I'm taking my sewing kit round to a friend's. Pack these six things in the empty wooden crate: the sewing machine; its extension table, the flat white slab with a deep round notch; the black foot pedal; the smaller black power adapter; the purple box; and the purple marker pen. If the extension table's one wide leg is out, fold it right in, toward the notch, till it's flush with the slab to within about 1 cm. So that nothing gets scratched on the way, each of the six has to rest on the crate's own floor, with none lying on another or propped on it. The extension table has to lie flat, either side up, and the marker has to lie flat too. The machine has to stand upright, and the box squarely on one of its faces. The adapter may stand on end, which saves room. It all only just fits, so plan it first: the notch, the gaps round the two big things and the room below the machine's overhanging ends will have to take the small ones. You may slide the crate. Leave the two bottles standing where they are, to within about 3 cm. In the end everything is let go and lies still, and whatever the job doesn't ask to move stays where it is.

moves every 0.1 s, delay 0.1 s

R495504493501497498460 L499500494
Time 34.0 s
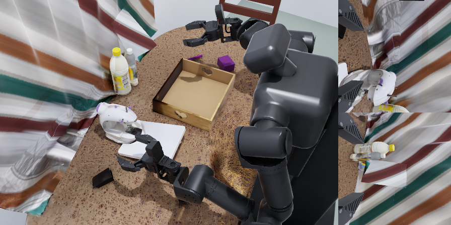C550 R504729562404526513514500599108e614756507 L447762431418524552554501584108e576757358

R490509487503493495460 L498499489499499499500
R479519474506487490460 L497499477499496497500e497493479
R472527465507483487460 L496497469499495497500e497490473
R466530457508479484460e497478552 L495499462497496497500
R464531456510478483460e486473557 L495498460497495496500
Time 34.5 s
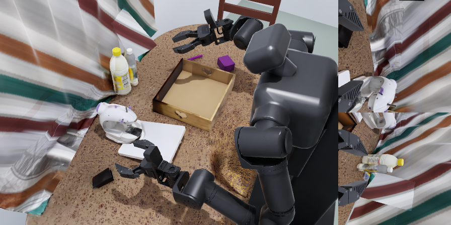C550 R494737550408540496492491599056e614752518 L445761421417528548550499587108e576754352

R464530456511477484460 L494497458497494496500
R465531454510477484464 L494496459498495497500e501491483
R464530456510477484477 L495497462498495497500e500490481
R464530456510477483491 L495498463497495497500
R463529458510478484500 L496498473498496498500
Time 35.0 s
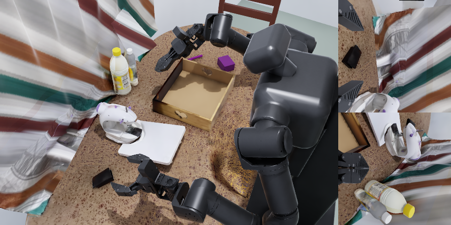C550 R477754526432567471449484585000e597736541 L443760401415535539542499591108e576751345

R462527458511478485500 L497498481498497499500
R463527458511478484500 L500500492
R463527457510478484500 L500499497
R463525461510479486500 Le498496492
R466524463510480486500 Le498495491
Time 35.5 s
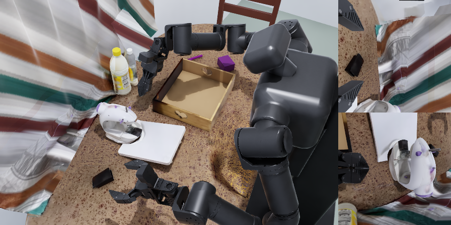C550 R459769503469588464416492554000e564719539 L442759395414537536539500592108e577750344

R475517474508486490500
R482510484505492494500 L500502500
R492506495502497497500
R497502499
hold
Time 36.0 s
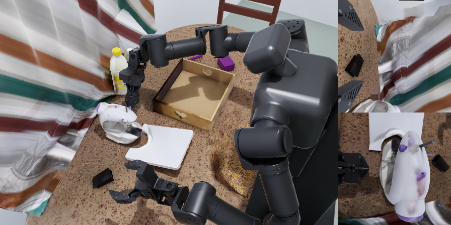C550 R450776493487594468407500537000e545710523 L442759394414537536539500592108e576749342

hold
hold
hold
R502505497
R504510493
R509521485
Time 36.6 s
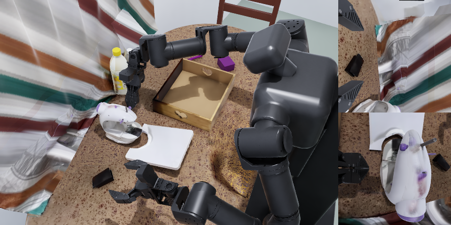C550 R450777492487594468407500537000e545711523 L442759395414537536539500592108e576749342

R511528481
R513531479500499499500
R512530480
R512523483
R513517487
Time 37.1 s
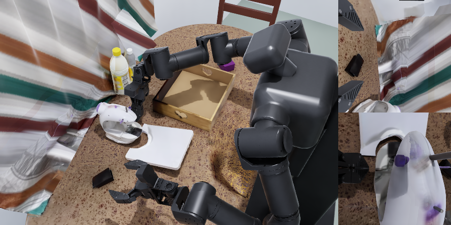C550 R455790484487594468407500537000e548718521 L442759395414537536539500592108e576749342

R515509490
R519505493e510504512
R521502493e511504514
R522501493
R523502490
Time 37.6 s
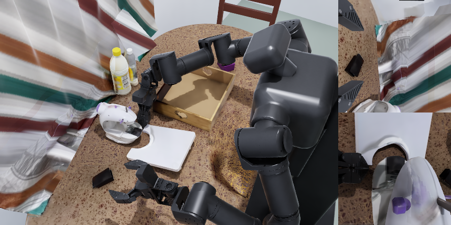C550 R463793479487594468407500537000e552722525 L442759395414537536539500592108e576749342

R524502490
R523501491
R521500492
R515492494
R509485497500499500500
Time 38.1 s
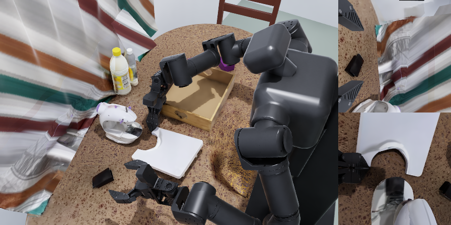C550 R474792475487594468407500536000e557724529 L442759395414537536539500592108e576749342

R503479498501492501500
R500476500502487501500
R500477501504480502540
R501480501506474502540
R502485503507471502540
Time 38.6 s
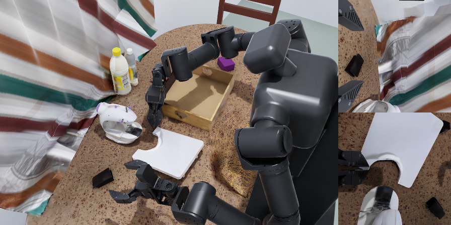C550 R476782472494595469401498512016e555718532 L442759395414537536539500592108e576749342

R502487502506471502540
R502493502506471502535
R502497501507470503524
R503498499507469502511
R503498499506469502500
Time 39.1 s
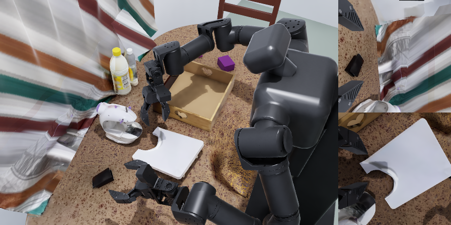C550 R478778472505598480411496456070e550708532 L442759395414537536539500592108e576749342

R501498499506470502500
R502499499506471502500
R500499499504478502500
R500499500503485501500e490485491
R500499501502493500500e494488496
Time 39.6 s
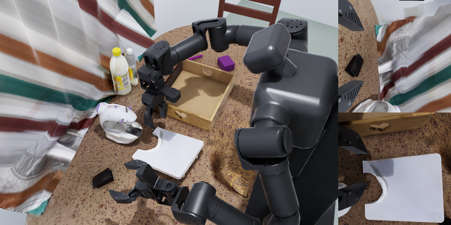C550 R480777471509599492443499418072e544703526 L442759395414537536539500592108e576749342

R499499501
R500500500
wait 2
R500506501
R499512502
R498524504
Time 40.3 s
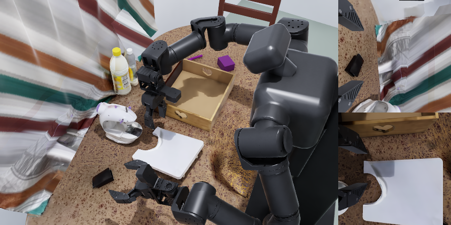C550 R479778471509599494446500416072e542701524 L442759395414537536539500592108e576749342

R497533505
R499534505
R500531503
R500521501
R501512500
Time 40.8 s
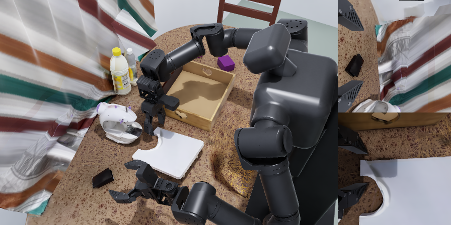C550 R478792473509599494446500416072e542706520 L442759395414537536539500592108e576749342

R500505500500500500460
R500502500500500500460
R500501500500500500460
R500500500500500500460
R500500500500500500460
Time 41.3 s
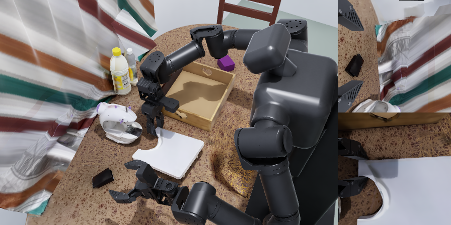C550 R478794473509599494446500416042e541707519 L442759395414537536539500592108e576749342

R500500500500500500460
R499494500500500501460
R498489500501500503490
R499472500503500505490
R500458499504499507490
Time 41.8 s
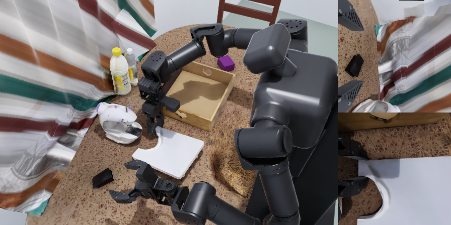C550 R478791474507600496446501416042e542706522 L442759395414537536539500592108e576749342

R502447495504499509490
R506442494505499510490
R511441490506499511490
R515442488506499511490
R519444485505499510490e503465512
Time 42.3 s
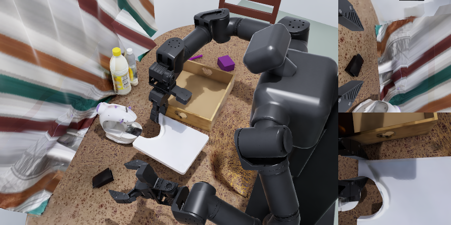C550 R482766471491599507445501416042e546696532 L442759395414537536539500592108e576749342

R520445485505499510490e501459507
R515444490505498508490
R511445493503499505490
R502456496501500504490
R499467497e502466499
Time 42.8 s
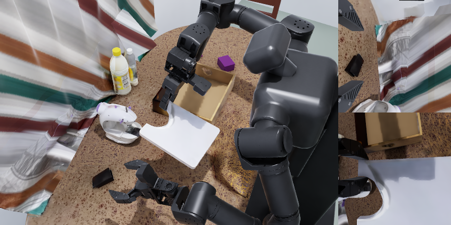C550 R490739466479597514446501416042e546681535 L442759395414537536539500592108e576749342

R500484500e503474499
R497491503
hold
hold
hold
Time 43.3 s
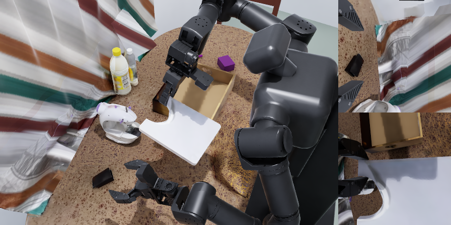C550 R490734466478597514446500416042e548672535 L442759395414537536539500592108e576749342

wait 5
R505496506
R510492512501500501490
R520485524502499503490e524479522
R528481532502498504490e536474530
R531476541504499506490
R534476542504498506490
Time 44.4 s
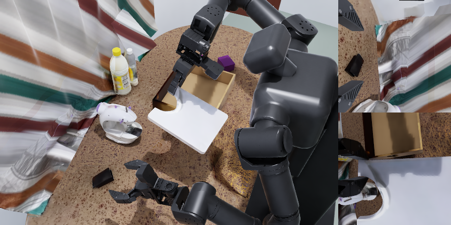C550 R499727477474595516447499415042e559666545 L442759395414537536539500592108e576749342

R531479545503498505490
R527482548503499506490e560493529
R520489553504499506490e563499525
R515493557504498506490
R511498559503499506490
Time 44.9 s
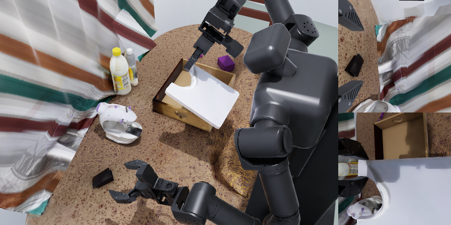C550 R513718501463591520452500413042e587665559 L442759395414537536539500592108e576749342

R510500560503499507490
R510501560503499506490
R510501561503500506490
R504504556503500506490
R500508552503500505490
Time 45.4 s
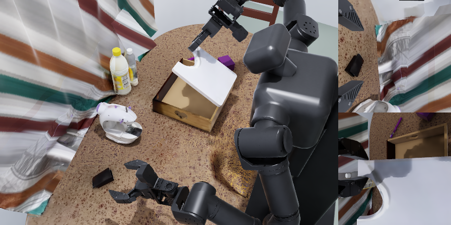C550 R517718531451584524456499410042e614675564 L442759395414537536539500592108e576749342

R486518539
R473526529501501501490
R469535516
R472540509
R482543502
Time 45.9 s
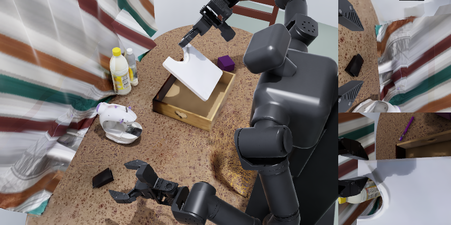C550 R505728547446580526456499410042e616679564 L442759395414537536539500592108e576749342

R491544499
R497543497
R500541495
R501530496e497512500
R502522496e498510500
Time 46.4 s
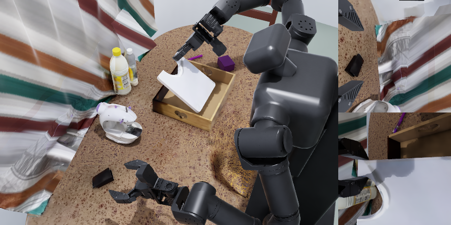C550 R501747547447580526455500411042e611681565 L442759395414537536539500592108e576749342

R501511498
R501505498
R500501498
R500501499
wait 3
R503503498
R506506496
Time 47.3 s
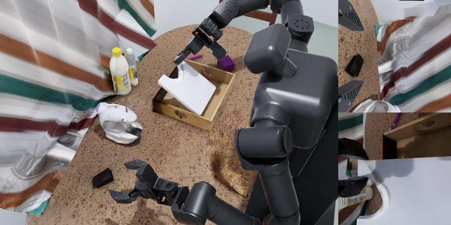C550 R501751546447581526456500410042e611684565 L442759395414537536539500592108e576749342

R511510493
R515512492
R516515492
R514516493
R508524495497499495490
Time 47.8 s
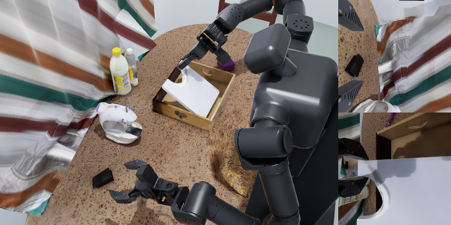C550 R506756543447580526456500410043e613685565 L442759395414537536539500592108e576749342

R503530498496499492490
R495536503495500488490
R490541505493501484490
R489541505492501484490
R491540503492501484490
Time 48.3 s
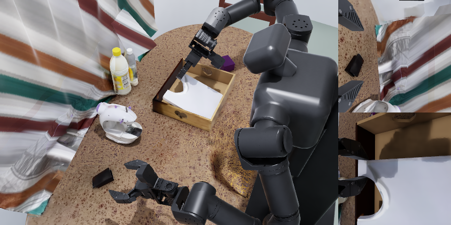C550 R505773542463592517457500410042e601687564 L442759395414537536539500592108e576749342

R496536502494501485490
R497532501495500487490e464515490
R500526501495500490490e473515491
R501521500496501492490
R501514500497501494490
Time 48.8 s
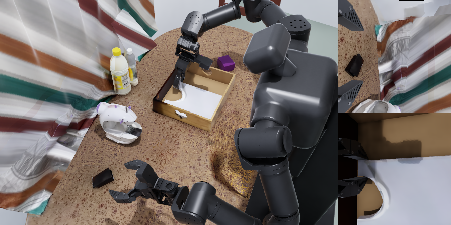C550 R503789542485599507457500410042e583692560 L442759395414537536539500592108e576749342

R500511499498500496490
R501506500
R501502500
hold
hold
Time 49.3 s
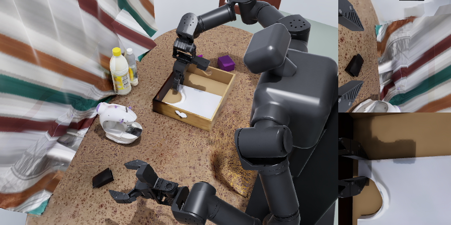C550 R503792542490599505457500410042e578693558 L442759395414537536539500592108e576749342

hold
R501501500500501499514 L495500501501496498471
R501500500500501499511 L491501503501491497471
R500500501500500500509 L482498509501483496476
L475498513502476493489
R501496501 L471493519503474493500
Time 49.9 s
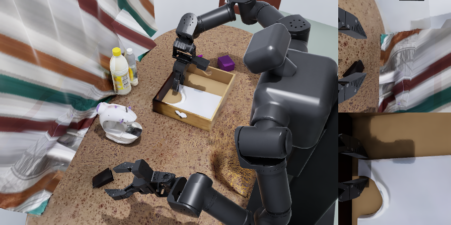C550 R503792541490599504456500410052e578693558 L437763393412544516518499598080e569755353

R501493501 L468492520503472493500e444516577
R501482500 L470496522503472492500e449503574
R501472499 L474501524502473492500
R500463500500502501500 L491509533502478493500
R501460502499503501500 L505517538502482494500
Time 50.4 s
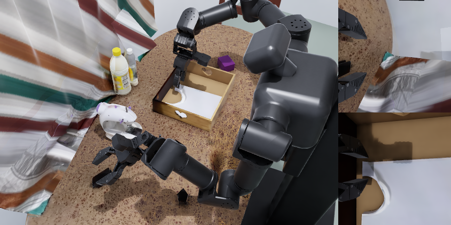C550 R504784542491600505456500410052e580691560 L425763400423557472464498593080e546761387

R503467511497512501487 L520526541501486495500
R505475519496520501487 L528527544501490496500
R509486527495526500490 L524523534500494497500
R510491530494531500500 L516516524500496498500
R512494532494533500500e532505505 L507507511
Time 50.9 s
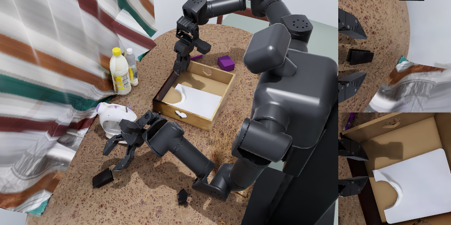C550 R507771550491600500429494430040e590687563 L434774417435562457444499583080e543759393

R512495531494533500500e531506504 L503502504
R512497529493533500500
R512498529493532500500
R512499531493532500500
R511499531493532501500
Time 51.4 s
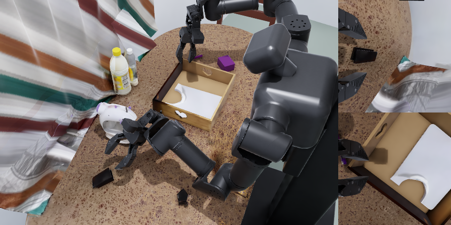C550 R512769567490599494402489486040e604688565 L435775419435562456444499583080e544759393

R511500531494533501500
R512501530494533500500
R511506529493532500500
R511511530493532500500
R512519532493533500500
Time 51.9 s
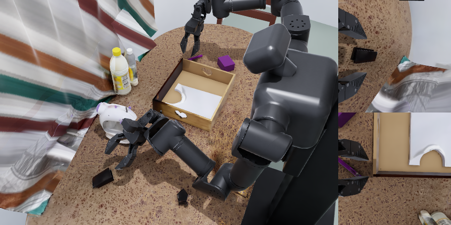C550 R517771583483598489412490546040e611688565 L435775419435562456444499583080e544759393

R512524532493533500500
R512526531494531499500
R510525528494529499500
R507518520495521500500
R505512514497514500500e496509499
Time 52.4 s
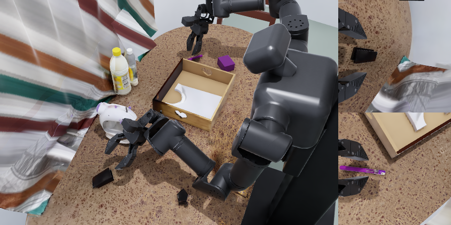C550 R523782598477597489451498587040e609690565 L435775419435562456444499583080e544759393

R501505506499507500500e498507499
R500503500
hold
hold
hold
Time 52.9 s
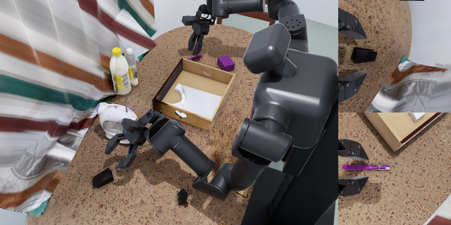C550 R524785601476597490459500591040e609692564 L435775419435562456444499583080e543759393

L497506498500500500500
L494512496
L489523491
L485530487500501500500e492500482
L488532488e491500480
L491529492
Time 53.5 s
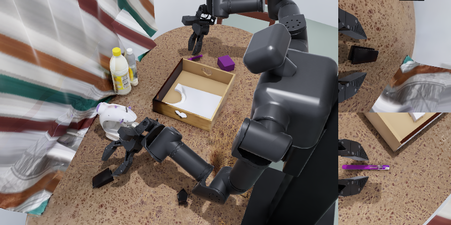C550 R523785601476597490459500591040e608692564 L430785416435562457444498583080e542759389

L495521498
L498512498
L499505499499500500460e493499491
L500502500499501500460e492498489
L497498500500501501460
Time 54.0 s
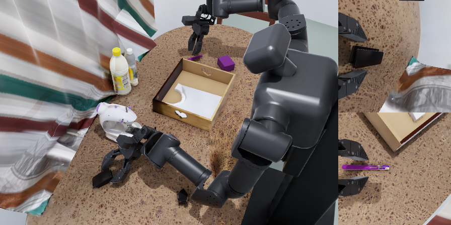C550 R523785601476597490459500591040e608692564 L429793414435563457444499583061e540759386

L498497502501500500460
L498498501500500500460
L498498501500500500460
L499493500500500500460e494498493
L500488500e493498492
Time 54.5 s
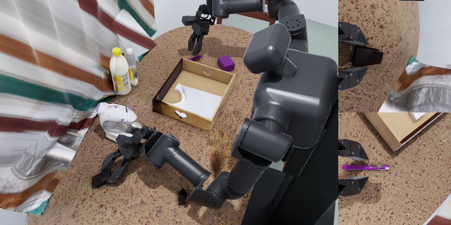C550 R523785601476597490459500591040e608692564 L429793414435563457444500583052e539759384

L498478500
L499473502
L498475501
L498482499
L499492499
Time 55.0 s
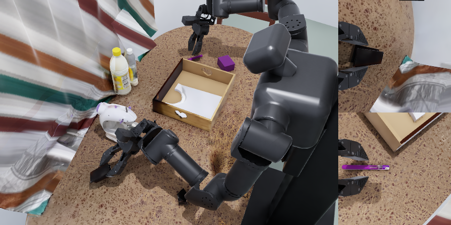C550 R523785601476597490459500591040e608692564 L429783415435563457445500583052e536758383

L498496499
L499499499
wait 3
L508497504500504500490
L516495510500509500490
L534493520500517500490
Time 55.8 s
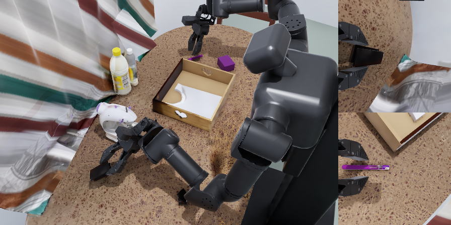C550 R523785601476597490459500591040e608692564 L430780416433562460448499585052e537758380

L547490528500523500490
L555487533500526500490
L557486535500527500490e532502473
L558486535500528500490e531500476
L559486533501527500490
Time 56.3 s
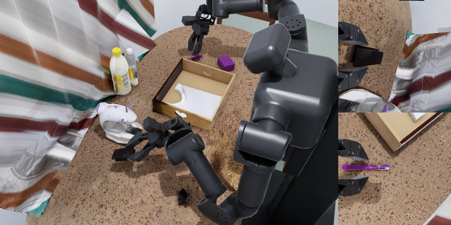C550 R523785601476597490459500591040e608692564 L455774432422562492489499599052e549759366

L557486533500527500490
L558488536500528500490
L554491541500528500490e507497490
L552495544500529500490e502500499
L549497547501529499490
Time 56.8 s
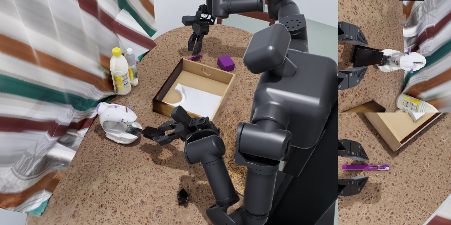C550 R523785601476597490459500591040e608692564 L483768452428562532540499592052e553757355

L547499548500529500490
L546498550500529501490
L546499550500529501490
L544499551500529500490
L543499551499529500490
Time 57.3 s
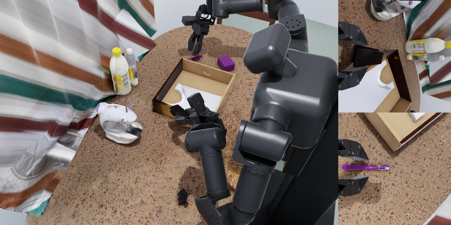C550 R523785601476597490459500591040e608692564 L508768478456562564582498558052e541756360

L538498554500529501490
L534499557501529501490
L529500559500528501490
L527499561500527501490
L525499562500527502490
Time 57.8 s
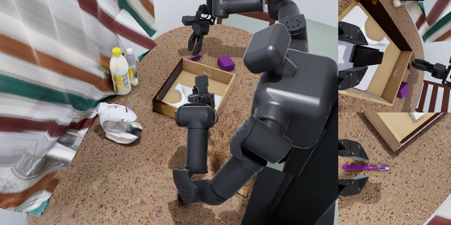C550 R523785601476597490459500591040e608692564 L528768507496562578600497507052e521750380

L525501561499527502490
L521505554499524502490
L517510548499521502490
L510522531499513501490
L505529517499507501490
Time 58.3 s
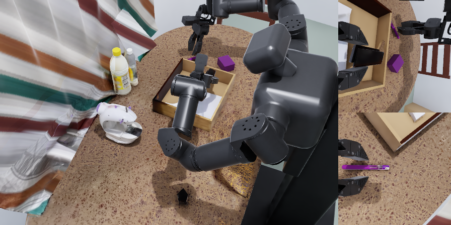C550 R523785601476597490459500591040e608692564 L540769535529561574593499464052e507734405

L502537505498503501490
L502534502
L503527500
L504519499
L504508500
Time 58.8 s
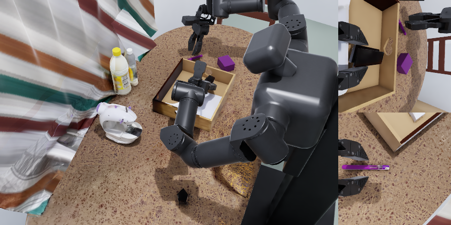C550 R523785601476597490459500591040e608692564 L540783538531563572592500461052e509735409

L503503500
L503501500e498497500
L503500500
hold
hold
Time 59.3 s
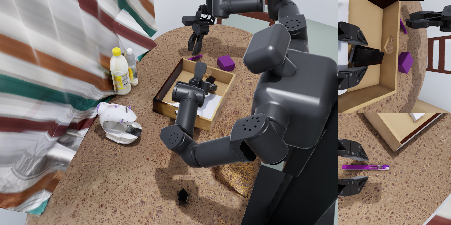C550 R523785601476597490459500591040e608692564 L541785538531563571592499460052e509735409

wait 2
L501503502
L502504504
L503503504
L504504504
L504506503
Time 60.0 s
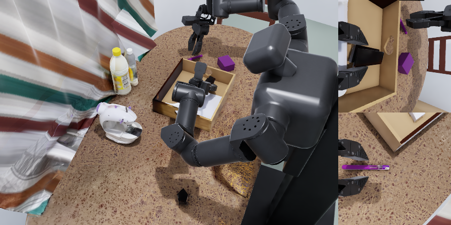C550 R523785601476597490459500591040e608692564 L541786540531563572592500461052e510735410

L504506502
L503506501
L502506501
L502507500
L502507500
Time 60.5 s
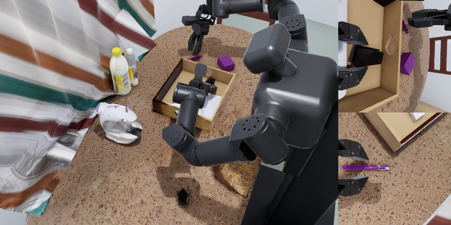C550 R523785601476597490459500591040e608692564 L541789540531563572592500461052e511736411

L502507500e498498501
L503505500e498497501
L500502500
hold
hold
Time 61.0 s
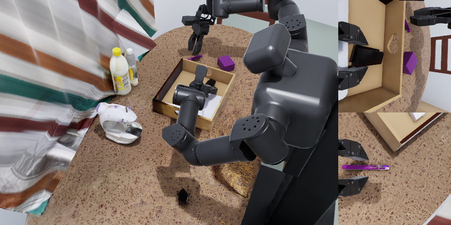C550 R523785601476597490459500591040e608692564 L542791540531563571592499460052e511735411

hold
R500506499 L500501500500500500514
R500512498 L500500500500500500511
R500519497 L500500500500500500509
R501524498
R501519498 L500496501
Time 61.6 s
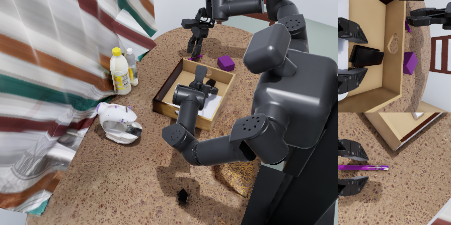C550 R522790600475596490459499591040e607693564 L542791540531563571592499460061e511735411

R502512500 L500493501
R501505501500500500460 L500482501
R501502501500500499461 L500473500
R501501501500500499471 L498464500
R501500501500500500488 L498460498501501500500
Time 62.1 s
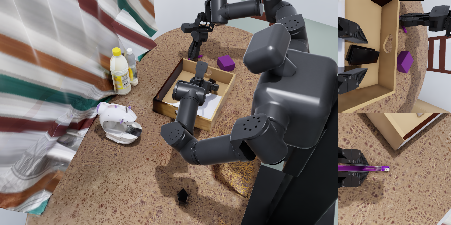C550 R523794599476597489459500591013e606695564 L543784540532563571592499460061e508732410

R502500501500500500488 L495463485501508502500
R502500502500500500488 L491470473501515503500
R501495501 L484483456501522505512
R501489501 L483491444501527507512
R499479501 L480497438500528507509
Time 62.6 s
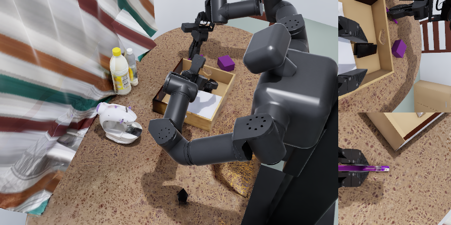C550 R523793599477597489459500591013e606694564 L540769525548563561577503437067e498722403

R498472501 L482496439501530507500
R497475501 L481498439501530507500
R498482501 L480498438500529507500
R499491500 L480499438500529507500
R499496500 L480499439501529506500e498499488
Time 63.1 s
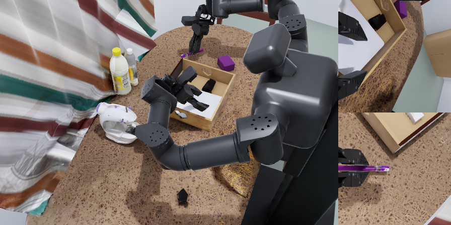C550 R523784599477597489459500591013e609692564 L532767491566570528530511405072e490712391

L480501439501529506500e500503490
L482501440501529506500
L482502440501529506500
L481502439501529506500
L481503439500529506500
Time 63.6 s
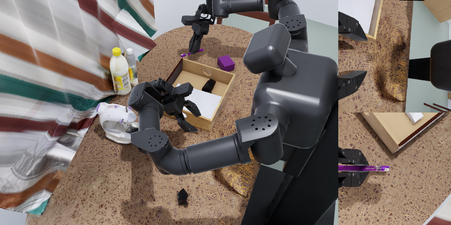C550 R523783599476597489459500591013e609691564 L523767458563577492472513405072e489710386

L482503439500530506500e495484490
L483505439501530506500e491470491
L480507436500530507500
L481509436499530507500
L482510437500531507500
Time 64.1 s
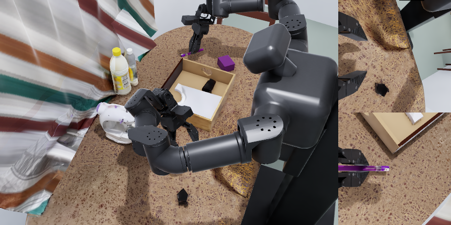C550 R523783599476597489459500591013e609691564 L513770425541583463425508434072e487701380

L483509440500529506500
L485508443500527505500
L490505458499520504500
L494503473499513502500e500487492
L496501487500507501500e499491498
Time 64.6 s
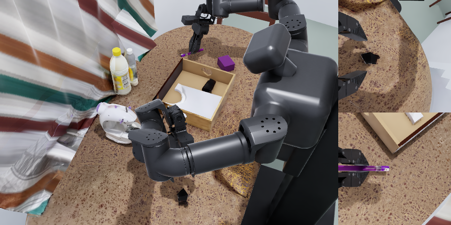C550 R523783599476597489459500591013e609691564 L506774399513586451403500474072e486694372

L498499496
hold
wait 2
R493496495501498501490
R486492490502497502490
R472484480505494504490
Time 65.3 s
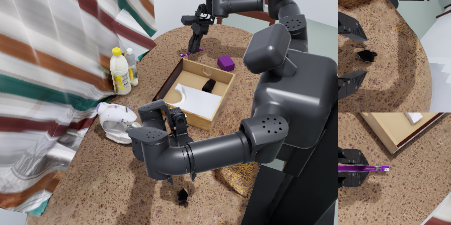C550 R522782598476596490457499590013e609691564 L506774397511586450402499478072e486692372

R461479472506490506490
R453475463506487508490
R453475463507488508490
R456479457508487508490
R460484452508486508490
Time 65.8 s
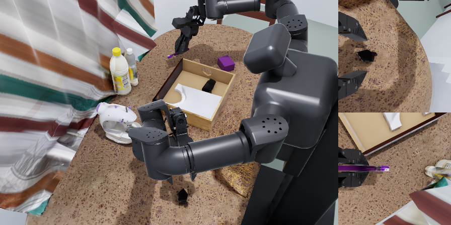C550 R502771583466594496443482580013e605690565 L505774397510586450402499478072e486692372

R469492444508485508490
R474497440509485509490
R485502436509485508490e500513498
R494504435508485507490e501514498
R505504433507486507490
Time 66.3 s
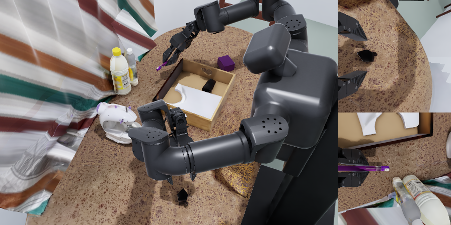C550 R488767555451587502430459559013e603693564 L505774397510586450402499478072e486692372

R512504434507487507490
R515509442506488506490
R515514451505490504490
R511523470503494501490
R506530481501496500490
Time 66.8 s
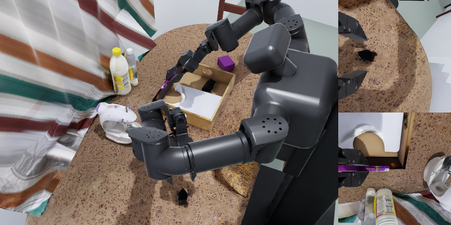C550 R492769528440580501426444538013e604697563 L505774397510586450402499478072e486692372

R503534493
R502535497
R502527500e500515496
R502519500e501512497
R502511499
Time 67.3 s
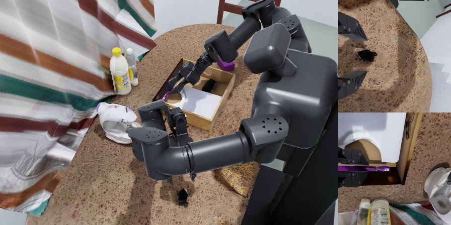C550 R492783525440580501426444536013e602703562 L505774397510586450402499478072e486692372

R500504499
hold
hold
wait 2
R498503502
R497504504
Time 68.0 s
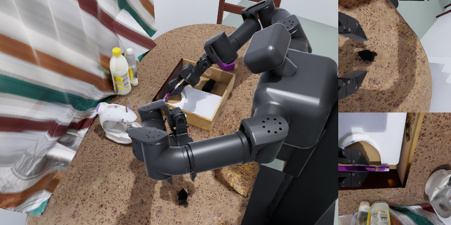C550 R492784525440580500425444536013e602704562 L505774397510586450402499478072e486692372

R498503503
R498503502
R498505502
R498504502
R499506502
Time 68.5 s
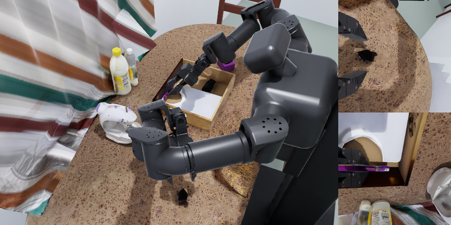C550 R491786527440580501426444536013e601705562 L505774397510586450402499478072e486692372

R499508501
R501506500
R501506499
R501507499
R501507499
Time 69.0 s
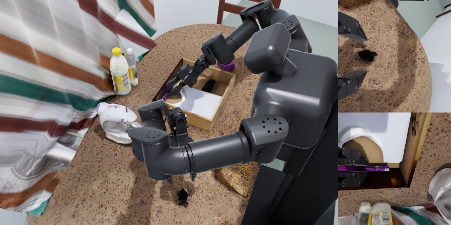C550 R490788528440580501426444536013e601706561 L505774397510586450402499478072e486692372

R501507499
R501508499
R502506499
R501503499
hold
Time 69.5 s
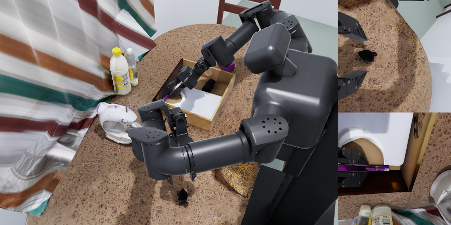C550 R490791528440580500425444536013e601707561 L505774397510586450402499478072e486693372

hold
R501501499500499500514 L500506498
R502500499500499500507 L501512496
R503500500500500499505 L503523492
L504531490500501499500e501513501
R502496498 L505532490e501511505
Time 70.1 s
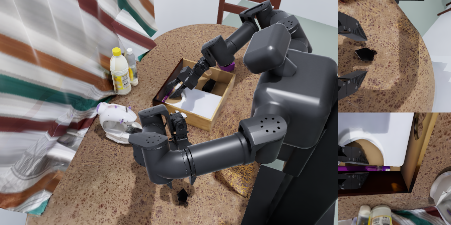C550 R491791528440580500425444536020e601706561 L505781394509586450402498479072e487697371

R503493498 L502527492500502499500
R504483497 L503519495
R506474497 L504512499
R508464496 L501505501500499500460e498493508
R511459496 L502501501500499500460e497488509
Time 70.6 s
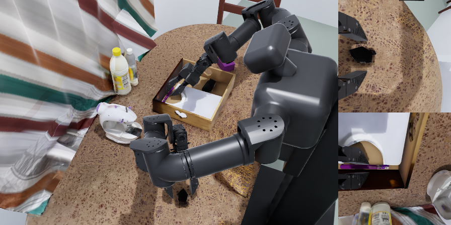C550 R493784526441581500425445536020e604703562 L506792391510586450402500480068e488702372

R519465505498503499500 L497498501500501501460
R527473514496506498500 L499500500500501500460
R539486530495511495540 L500500500500500500460
R546494539493514494540 L501500500500500500460
R550499544492515493540 L501495500500500500460e498490504
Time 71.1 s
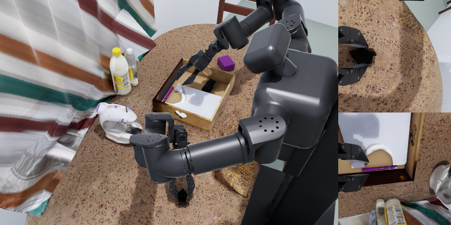C550 R508772534446584501427453549038e617692563 L506792392509586450402499480041e487698373

R551501545492515492540 L500489500e498485503
R552502546492515492540 L497479501
R552503547492516492537 L499474500
R553504547492516491523e528467484 L498478500
R552503546491516492512e522469484 L499485500
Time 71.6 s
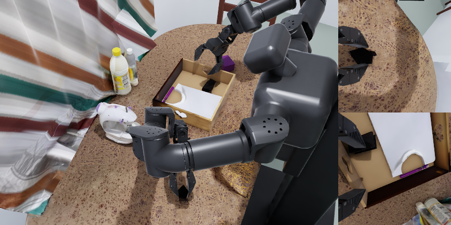C550 R534773556459591499438473573100e638676558 L506783392510586450402499480041e486691374

R554503547492515491500 L500492500
R555504546492516491500 L500497500
R551503543492515492500
R549503541492514493500
R535502531495511495500
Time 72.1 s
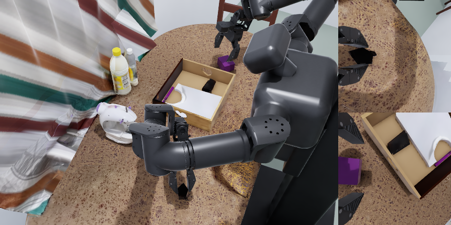C550 R560774578472596493457494590108e646666552 L506780392509586450402499480041e486688373

R525502522497508496500 Le500495504
R511501508498503498500 Le500495504
R504501503
hold
hold
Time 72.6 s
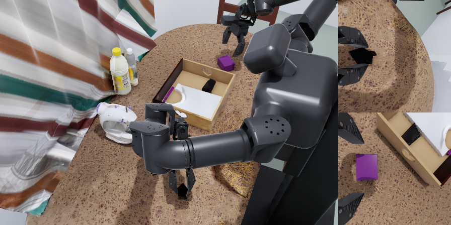C550 R569775585476597492466499594108e647665551 L506780391509586450402499480041e486687374

hold
hold
hold
hold
L499497509500495500490
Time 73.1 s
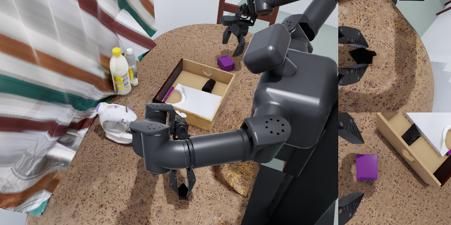C550 R569775585476597491465500594108e647665551 L506780391509586450402499480041e486687375

L499494518500490500490
L497489535500481501490
L497484548500473500490
L493482556500470501490
L492482558500468502490
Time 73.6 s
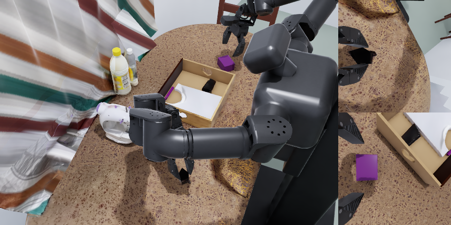C550 R569775585476597491465500594108e647665551 L507775408526586456414501450041e486682382

L492482559500467502490
L492482558499467501490
L493487558499468501490
L493492558500468502490e501500506
L495496559500467501490e500504503
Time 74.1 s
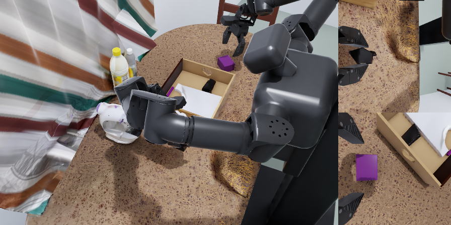C550 R569775585476597491465500594108e647665551 L505766440546586478459499409041e487677392

L498498560501467499490
L498500559500468500490
L497500559500468500490
L497498560500469500490e501502507
L498498559500469500490e501504508
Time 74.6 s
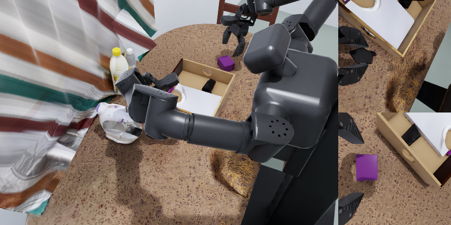C550 R569775585476597491465500594108e647665551 L502766472549586509520499402041e487676396

L502498561501468499490
L501499559500469500490
L500499558500469500490
L499498559501469500490e505513522
L499502552501473500490e505521522
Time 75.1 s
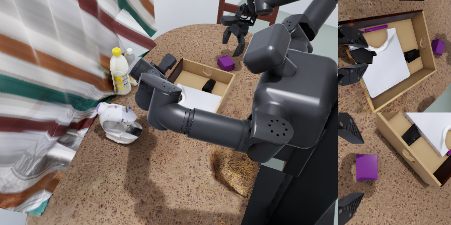C550 R569775585476597491465500594108e647665551 L500766504534587536573500432041e490677404

L503506547501476498490
L503516531500484498490
L502524516500492499490
L499531505500496499490e502529504
L501532501e502531501
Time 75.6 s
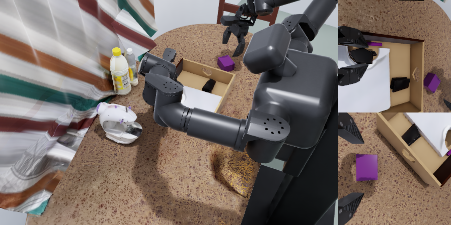C550 R569775585476597491465500594108e647665551 L499773521521587545590500457041e492686413

L503524500
L501515500
L501507501
L501504500
hold
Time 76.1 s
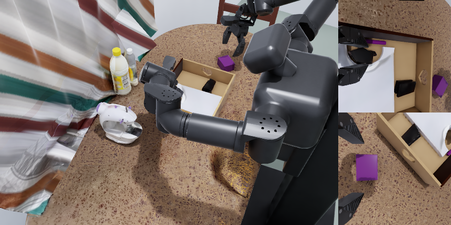C550 R569775585476597491465500594108e647665551 L500782520522586545591499458041e493694414

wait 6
L501503501
L501505502500501500490
L501505501
L500505500
L500506500
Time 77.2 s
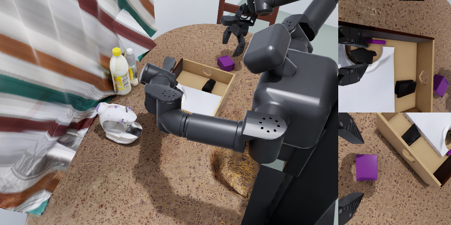C550 R569775585476597491465500594108e647665551 L500784521523586546590499457041e494696415

L501506500e501511499
L500506500e501512499
L502505501
L500504500
L499505500
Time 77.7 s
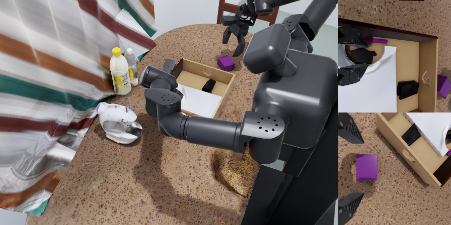C550 R569775585476597491465500594108e647665551 L500787521523586545590499457041e494699415

L499506501
L500505500
L501502500e501507499
Le501506498
hold
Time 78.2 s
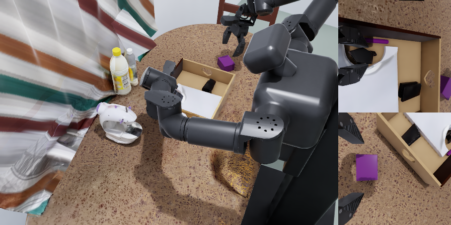C550 R569775585476597491465500594108e647665551 L500789521522586545590500457041e495701415

hold
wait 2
R500506499 L500499499500501500514
R499512499 L500499500500501500509
R497524497500499500500 L499499501500500500507
R495532497500498500500
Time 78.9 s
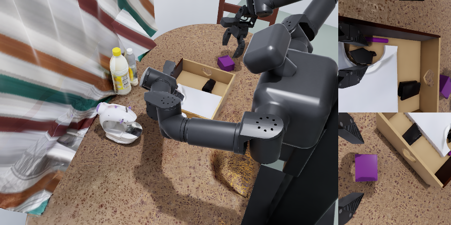C550 R568778585475597492465499594108e646666552 L500789521523586545590499456048e495702415

R497533496 L500496500
R498530497 L501492500
R499520498 L500481501
R500512499 L499472500e496493494
R499505501500499500460 L500465495501499500500e492491486
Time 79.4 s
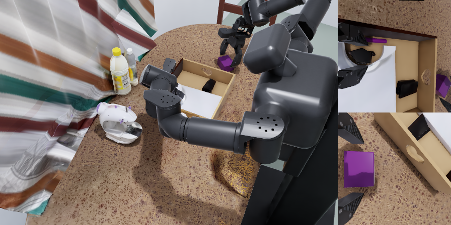C550 R567791583476597491464500593108e642672555 L500784521523587545590499456048e493700413

R499502500500499500460 L504462491501498499500
R499501500500500500460 L508470473501495500508
R499501500500500500460 L512476459502492501508
R500501500500500500460 L517486444502491500506
R500500500500500500460 L522489441502491499500e495521435
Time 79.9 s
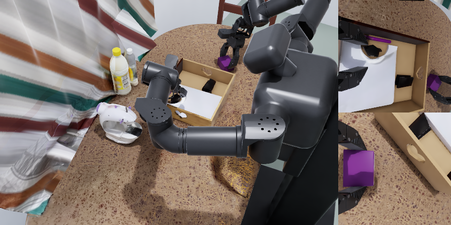C550 R567792583476597490463500593080e641672556 L502770507517586549594500467055e488696396

R500495500500500500460 L521493437502491498500e501524434
R500490500 L523491439503490498500
R499479501 L520492437502490499500
R498472501 L521492438502490499500
R497475502 L520492438502489499500
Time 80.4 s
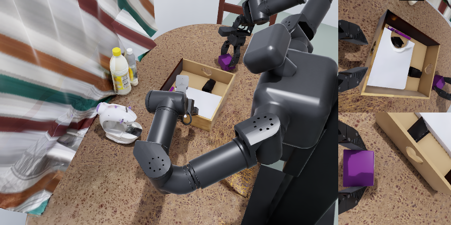C550 R568787583477597490463501593080e643671555 L511765475507584554599500487056e491703361

R498482501 L520492438502490499500
R498490500 L519492441502490500500e542490432
R498495500 L518493444502491499500e550483435
R499498499 L515495459501494499500
R499498500 L510498472500495500500
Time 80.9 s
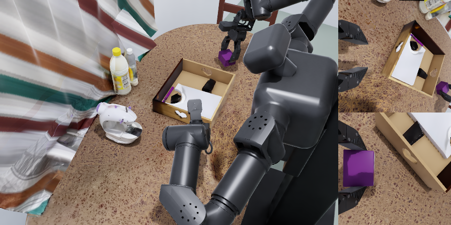C550 R567782583476597490463500593080e645668553 L519761445497582558600499505056e510697327

R499498500 L506499488
L503501496
hold
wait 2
R498493494501503500490
R496486488502506500490
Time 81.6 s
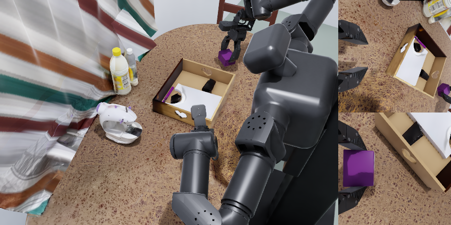C550 R567781583476597491464500593080e645668553 L521761440495581558600500509056e517693321

R490471477503510500490
R488461468504515500490
R482460459506518501490
R481469461506518502490
R485479471504510501490
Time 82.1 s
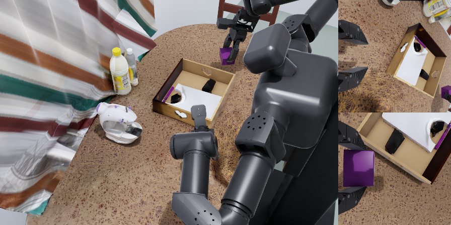C550 R563766568476597505492494599080e648666550 L521761440496581558600499509056e517693321

R486491474504510501490
R489497475504512500490
R488501464503514500490
R491501471503513500490e483501510
R493510461503515498490
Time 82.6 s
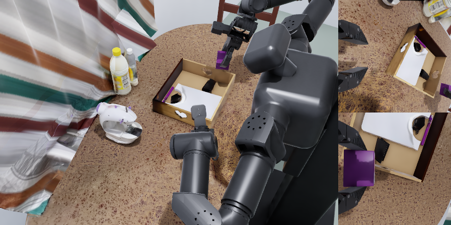C550 R557762554478596518517486597080e642671555 L521761440496582558600499509056e517693321

R488515456506521498490
R492527454501515498490
R497533467499508499490
R501533487500504499490
R504534492
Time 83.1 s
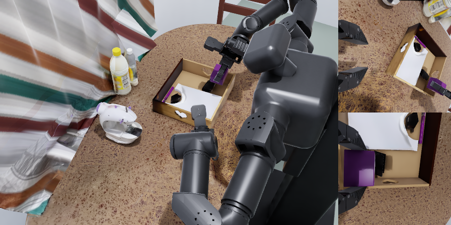C550 R552771538484594530542479588080e628683562 L521761440496582558600499509056e517693321

R504525499
R504518499
R502509499
R502504500
hold
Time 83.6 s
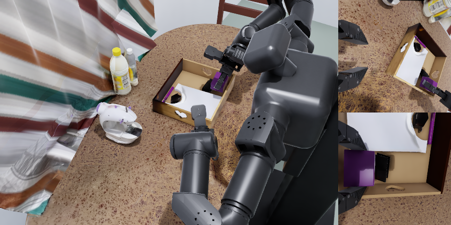C550 R553780537485595529542480589080e626687562 L521761440496582558600499509056e517693321

hold
R503503501
R505504501
R505503501
R505503500
R506504500
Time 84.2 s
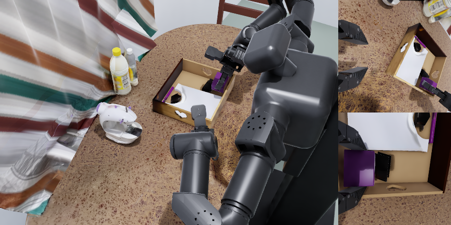C550 R554781538485595529542480588080e627686562 L521761440496582558600499509056e517693321

R506504500
R504505499
R502507499
R501506499
R501506500
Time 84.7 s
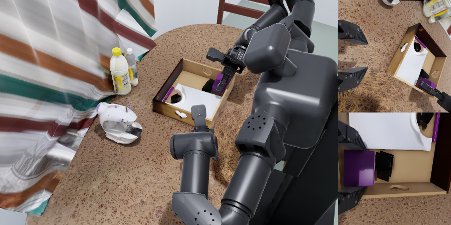C550 R556783538485595529542480589080e627686562 L521761440496582558600499509056e517693321

R500507500
R501507499
R501507499
R500508500
R500507500
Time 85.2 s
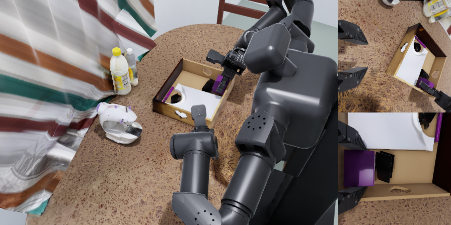C550 R556786538485595529542480589080e627688562 L521761440496582558600499509056e517693321

R501507500
R501507500
R501505499
R500503499
hold
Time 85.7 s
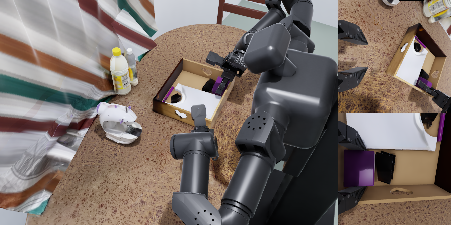C550 R556789538485595529542480589080e626689562 L521761440496582558600499509056e517693321

hold
hold
R500501500501500500514
R500501499500500500509
R500501498500500500507
hold
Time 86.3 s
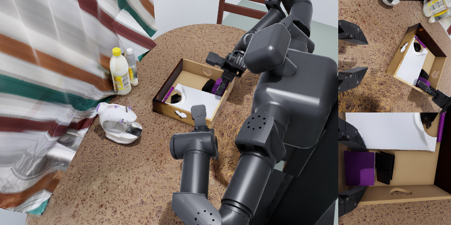C550 R556789537485594529542479588087e626689562 L521761440496582558600499509056e517693321

R500496498
R500493499
R499482498
R499473498
R491466495
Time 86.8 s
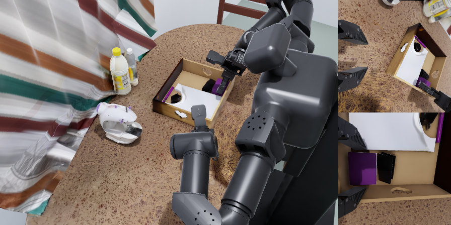C550 R556784536486595529542479588088e626689562 L521761440496582558600499509056e517693321

R485463493
R470467484500499504518
R458473477500498506518
R449479470499497507514
R444482469498498507506
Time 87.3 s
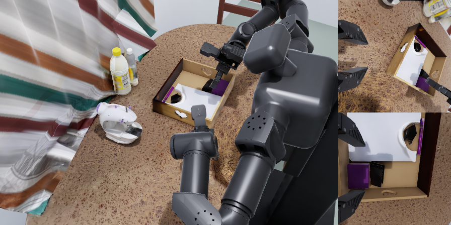C550 R544769529482594529542480589102e617692563 L521761440496582558600499509056e517693321

R444483467498498506500
R443481470500498506500
R443480471501498507500
R444481471501498506500
R446482469500498505500
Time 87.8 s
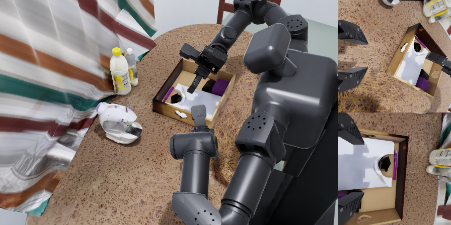C550 R516761512472592526541487590106e586694561 L521761440496582558600499509056e517693321

R445482470500498506500
R446483469500498506500
R445482468500498506500e454481474
R445482468500498506500e457476471
R445481471501498506500
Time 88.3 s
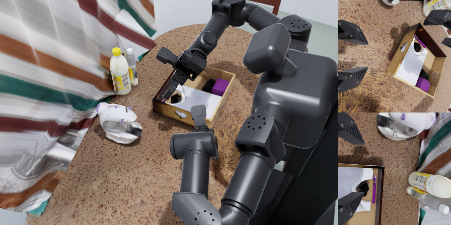C550 R488753496462589524539492592106e561689549 L521761440496582558600499509056e517693321

R447483470500499506500
R447483469499499506500
R446482468499498506500e470478462
R445482469500499506500e472476459
R449481474501499505500
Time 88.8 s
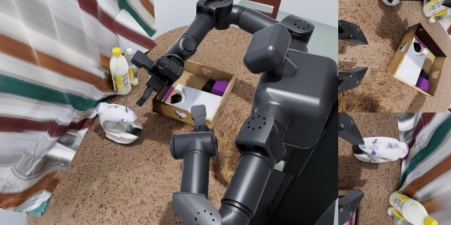C550 R460745479452585521537498593106e544682531 L521761440496582558600499509056e517693321

R453485474500499504500
R465488481500500504500
R477492486
R489496494
R497498498
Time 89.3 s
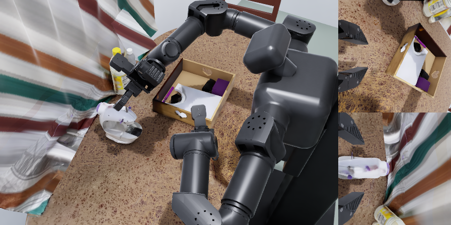C550 R442739469447582521536500593106e536677515 L521761440496582558600499509056e517693321

hold
hold
R498505500
R497511501
R494522503500501500500
R491530503500502500500
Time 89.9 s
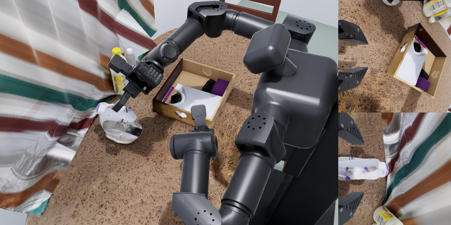C550 R441741469447582521536500593106e535678514 L521761440496582558600499509056e517693321

R491534504500502500500
R491534504500502500500
R492532505
R492531504
R493527504e499522491
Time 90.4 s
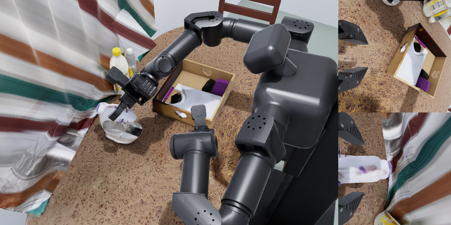C550 R436757471447582522539501592106e534686509 L521761440496582558600499509056e517693321

R495525503e500525492
R499519500
R500512498
R499504499500500500460
R500502499500500500460e501511498
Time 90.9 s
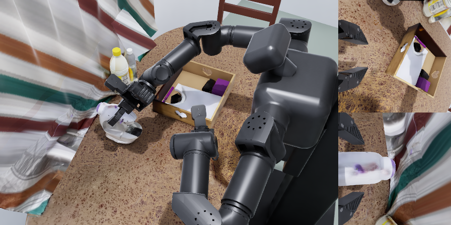C550 R433766472447582522539500592104e534694507 L521761440496581558600499509056e517693321

R500500499500500500460e501509499
R501502498499500499460
R501501500500500499460
R501501500500500500460
R500495500500500500460
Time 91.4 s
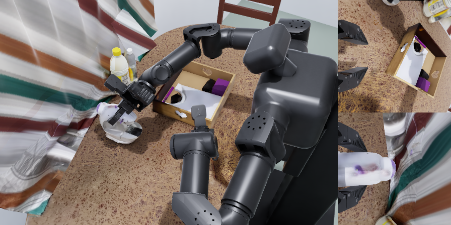C550 R433766472447582522539500592077e534696507 L521761440496581558600499509056e517693321

R501490500
R500479500
R498469500
R494467500
R495474500
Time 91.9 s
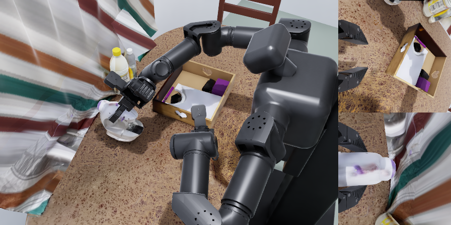C550 R435760472448583522539499592077e534694507 L521761440496582558600499509056e517693321

R497485501
R496490501
R496492501
R496491501
R496491501
R496492501
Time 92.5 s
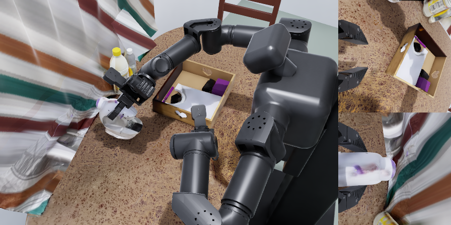C550 R435757472448583522539500592077e534692508 L521761440496582558600499509056e517693321

R497494501
R499497501
R499498501
hold
hold
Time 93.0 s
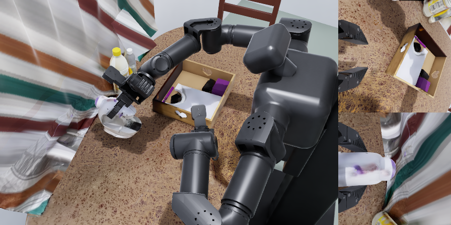C550 R434755472447582522539500592077e534692509 L521761440496582558600499509056e517693321

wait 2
R505497505
R510494510
R520488520
R528483526
R532480531499501500490
R533479532
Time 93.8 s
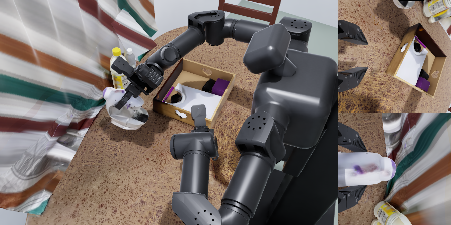C550 R443750482448582523539499592077e540691522 L521761440496581558600499509056e517693321

R534479531
R535479532
R535481532e531485537
R535483533e533484535
R536489535501501500490
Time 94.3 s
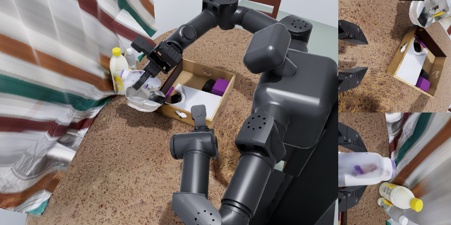C550 R461740499448582522540500592077e554687543 L521761440496581558600499509056e517693321

R537496536
R538500535
R538500536
R539501536e550494524
R539501535e552494520
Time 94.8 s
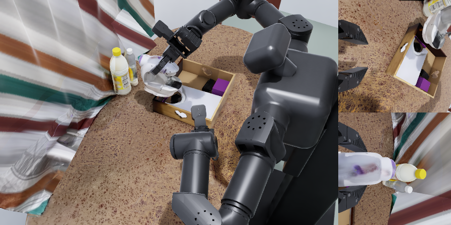C550 R479737518448582524541499591077e576685558 L521761440496581558600499509056e517693321

R539501536
R539502536499501500490
R539500537
R538499537
R537499537
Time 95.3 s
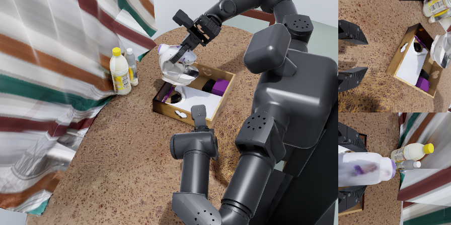C550 R499738537448582523541500591077e603683564 L521761440496581558600499509056e517693321

R537500537500502500490
R533507533
R529513528
R520526516
R513535509
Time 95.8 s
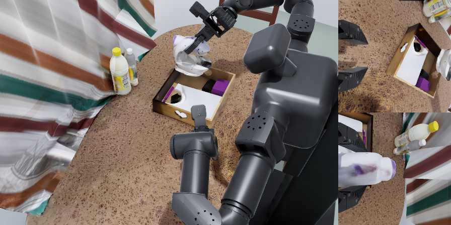C550 R515741554447581525542500591076e626683562 L521761440496581558600499509056e517693321

R507538500
R505537499
R503529498
R503521496
R501511497
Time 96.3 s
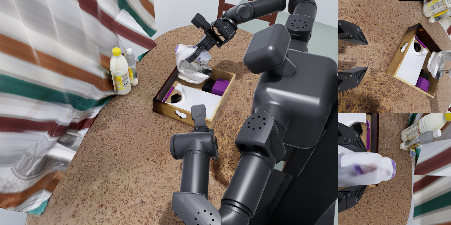C550 R517755556448582525542500591076e629684562 L521761440496581558600499509056e517693321

R501505498
R500502498
R500502499
R500502499
R500502499
R500502498
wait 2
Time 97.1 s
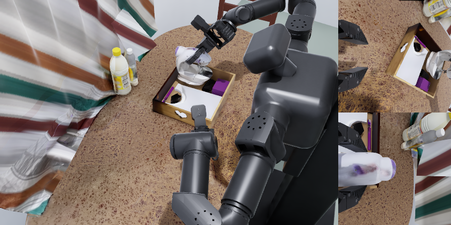C550 R517757555448582524542500591076e628685562 L521761440496581558600499509056e517693321

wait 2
R500502502
R499505503
R499504504
R499504503
R498504504
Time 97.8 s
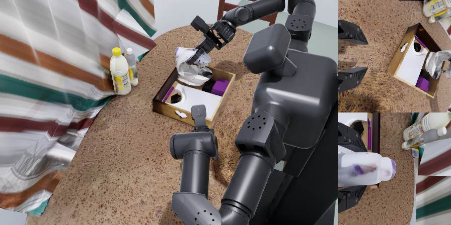C550 R517759556448582524542500591076e628685562 L521761440496581558600499509056e517693321

R499504504
R500505502
R500506501
R500506500
R500506501
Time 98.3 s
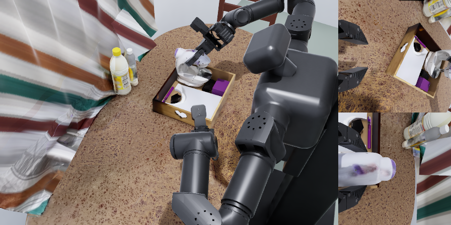C550 R516761557448582524542500591076e627685562 L521761440496581558600499509056e517693321

R500506501
R500505501
R500505501
R500506501
R501505501
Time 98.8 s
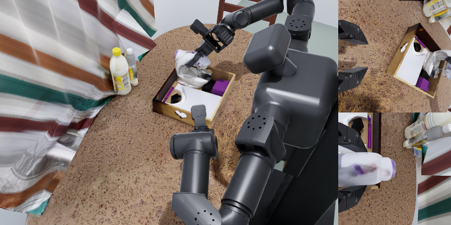C550 R516764557448582524542500591077e627686562 L521761440496581558600499509056e517693321

R502504500
R502504500
R500500500
hold
hold
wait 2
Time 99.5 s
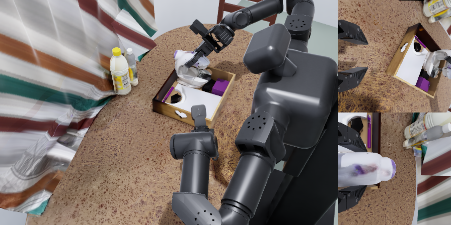C550 R515764557448582524542500591076e627686562 L521761440496581558600499509056e517693321

R501500500500500500522
R501500500500500501522
R501501500500500500520
R503503499500500499510
R502499499
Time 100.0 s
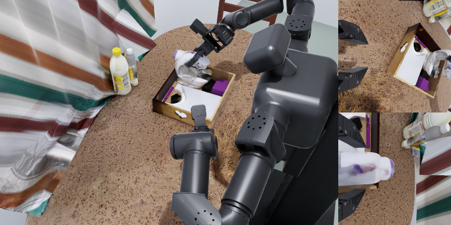C550 R515763557447581524542500591097e627686562 L521761440496581558600499509056e517693321

R501496499
R500486500
R500477500
R500467503
R501462504
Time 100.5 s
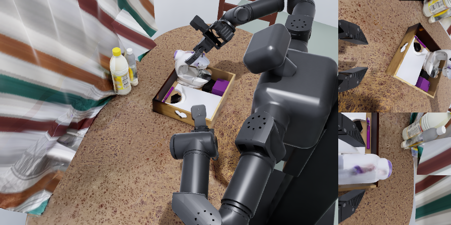C550 R516757557448582524542500591098e628685562 L521761440496581558600499509056e517693321

R507462515
R514465525
R521472536500501501510
R525477540500501501510
R521484533501502501508
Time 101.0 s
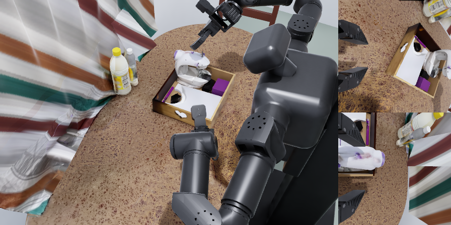C550 R523741566448582523541501591102e636682559 L521761440496581558600499509056e517693321

R514489523
R507496510e507494497
R502498506e503494498
R501502502
R501501500
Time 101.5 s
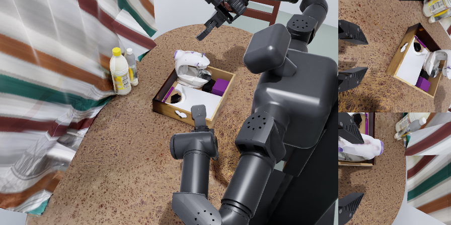C550 R528737574447582524542500591108e641681557 L521761440496581558600499509056e517693321

hold
hold
hold
hold
hold
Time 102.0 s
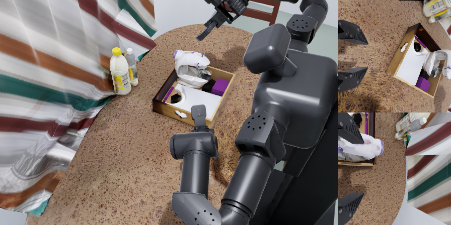C550 R528738574448582524542500591108e641681557 L521761440496581558600499509056e517693321

hold
hold
hold
hold
hold
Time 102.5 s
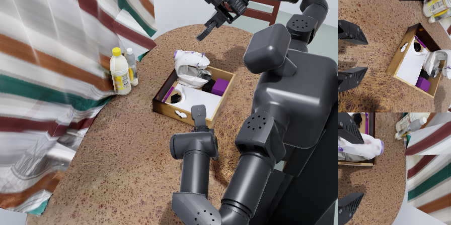C550 R528738574448582524542500591108e641681557 L521761440496581558600499509056e517693321

hold
hold
hold
hold
hold
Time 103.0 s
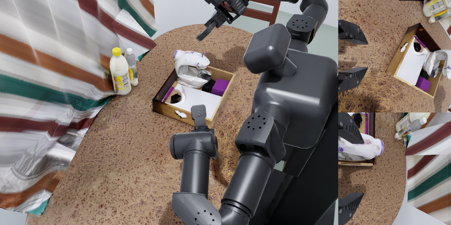C550 R528738574448582524542500591108e641681557 L521761440496581558600499509056e517693321

done
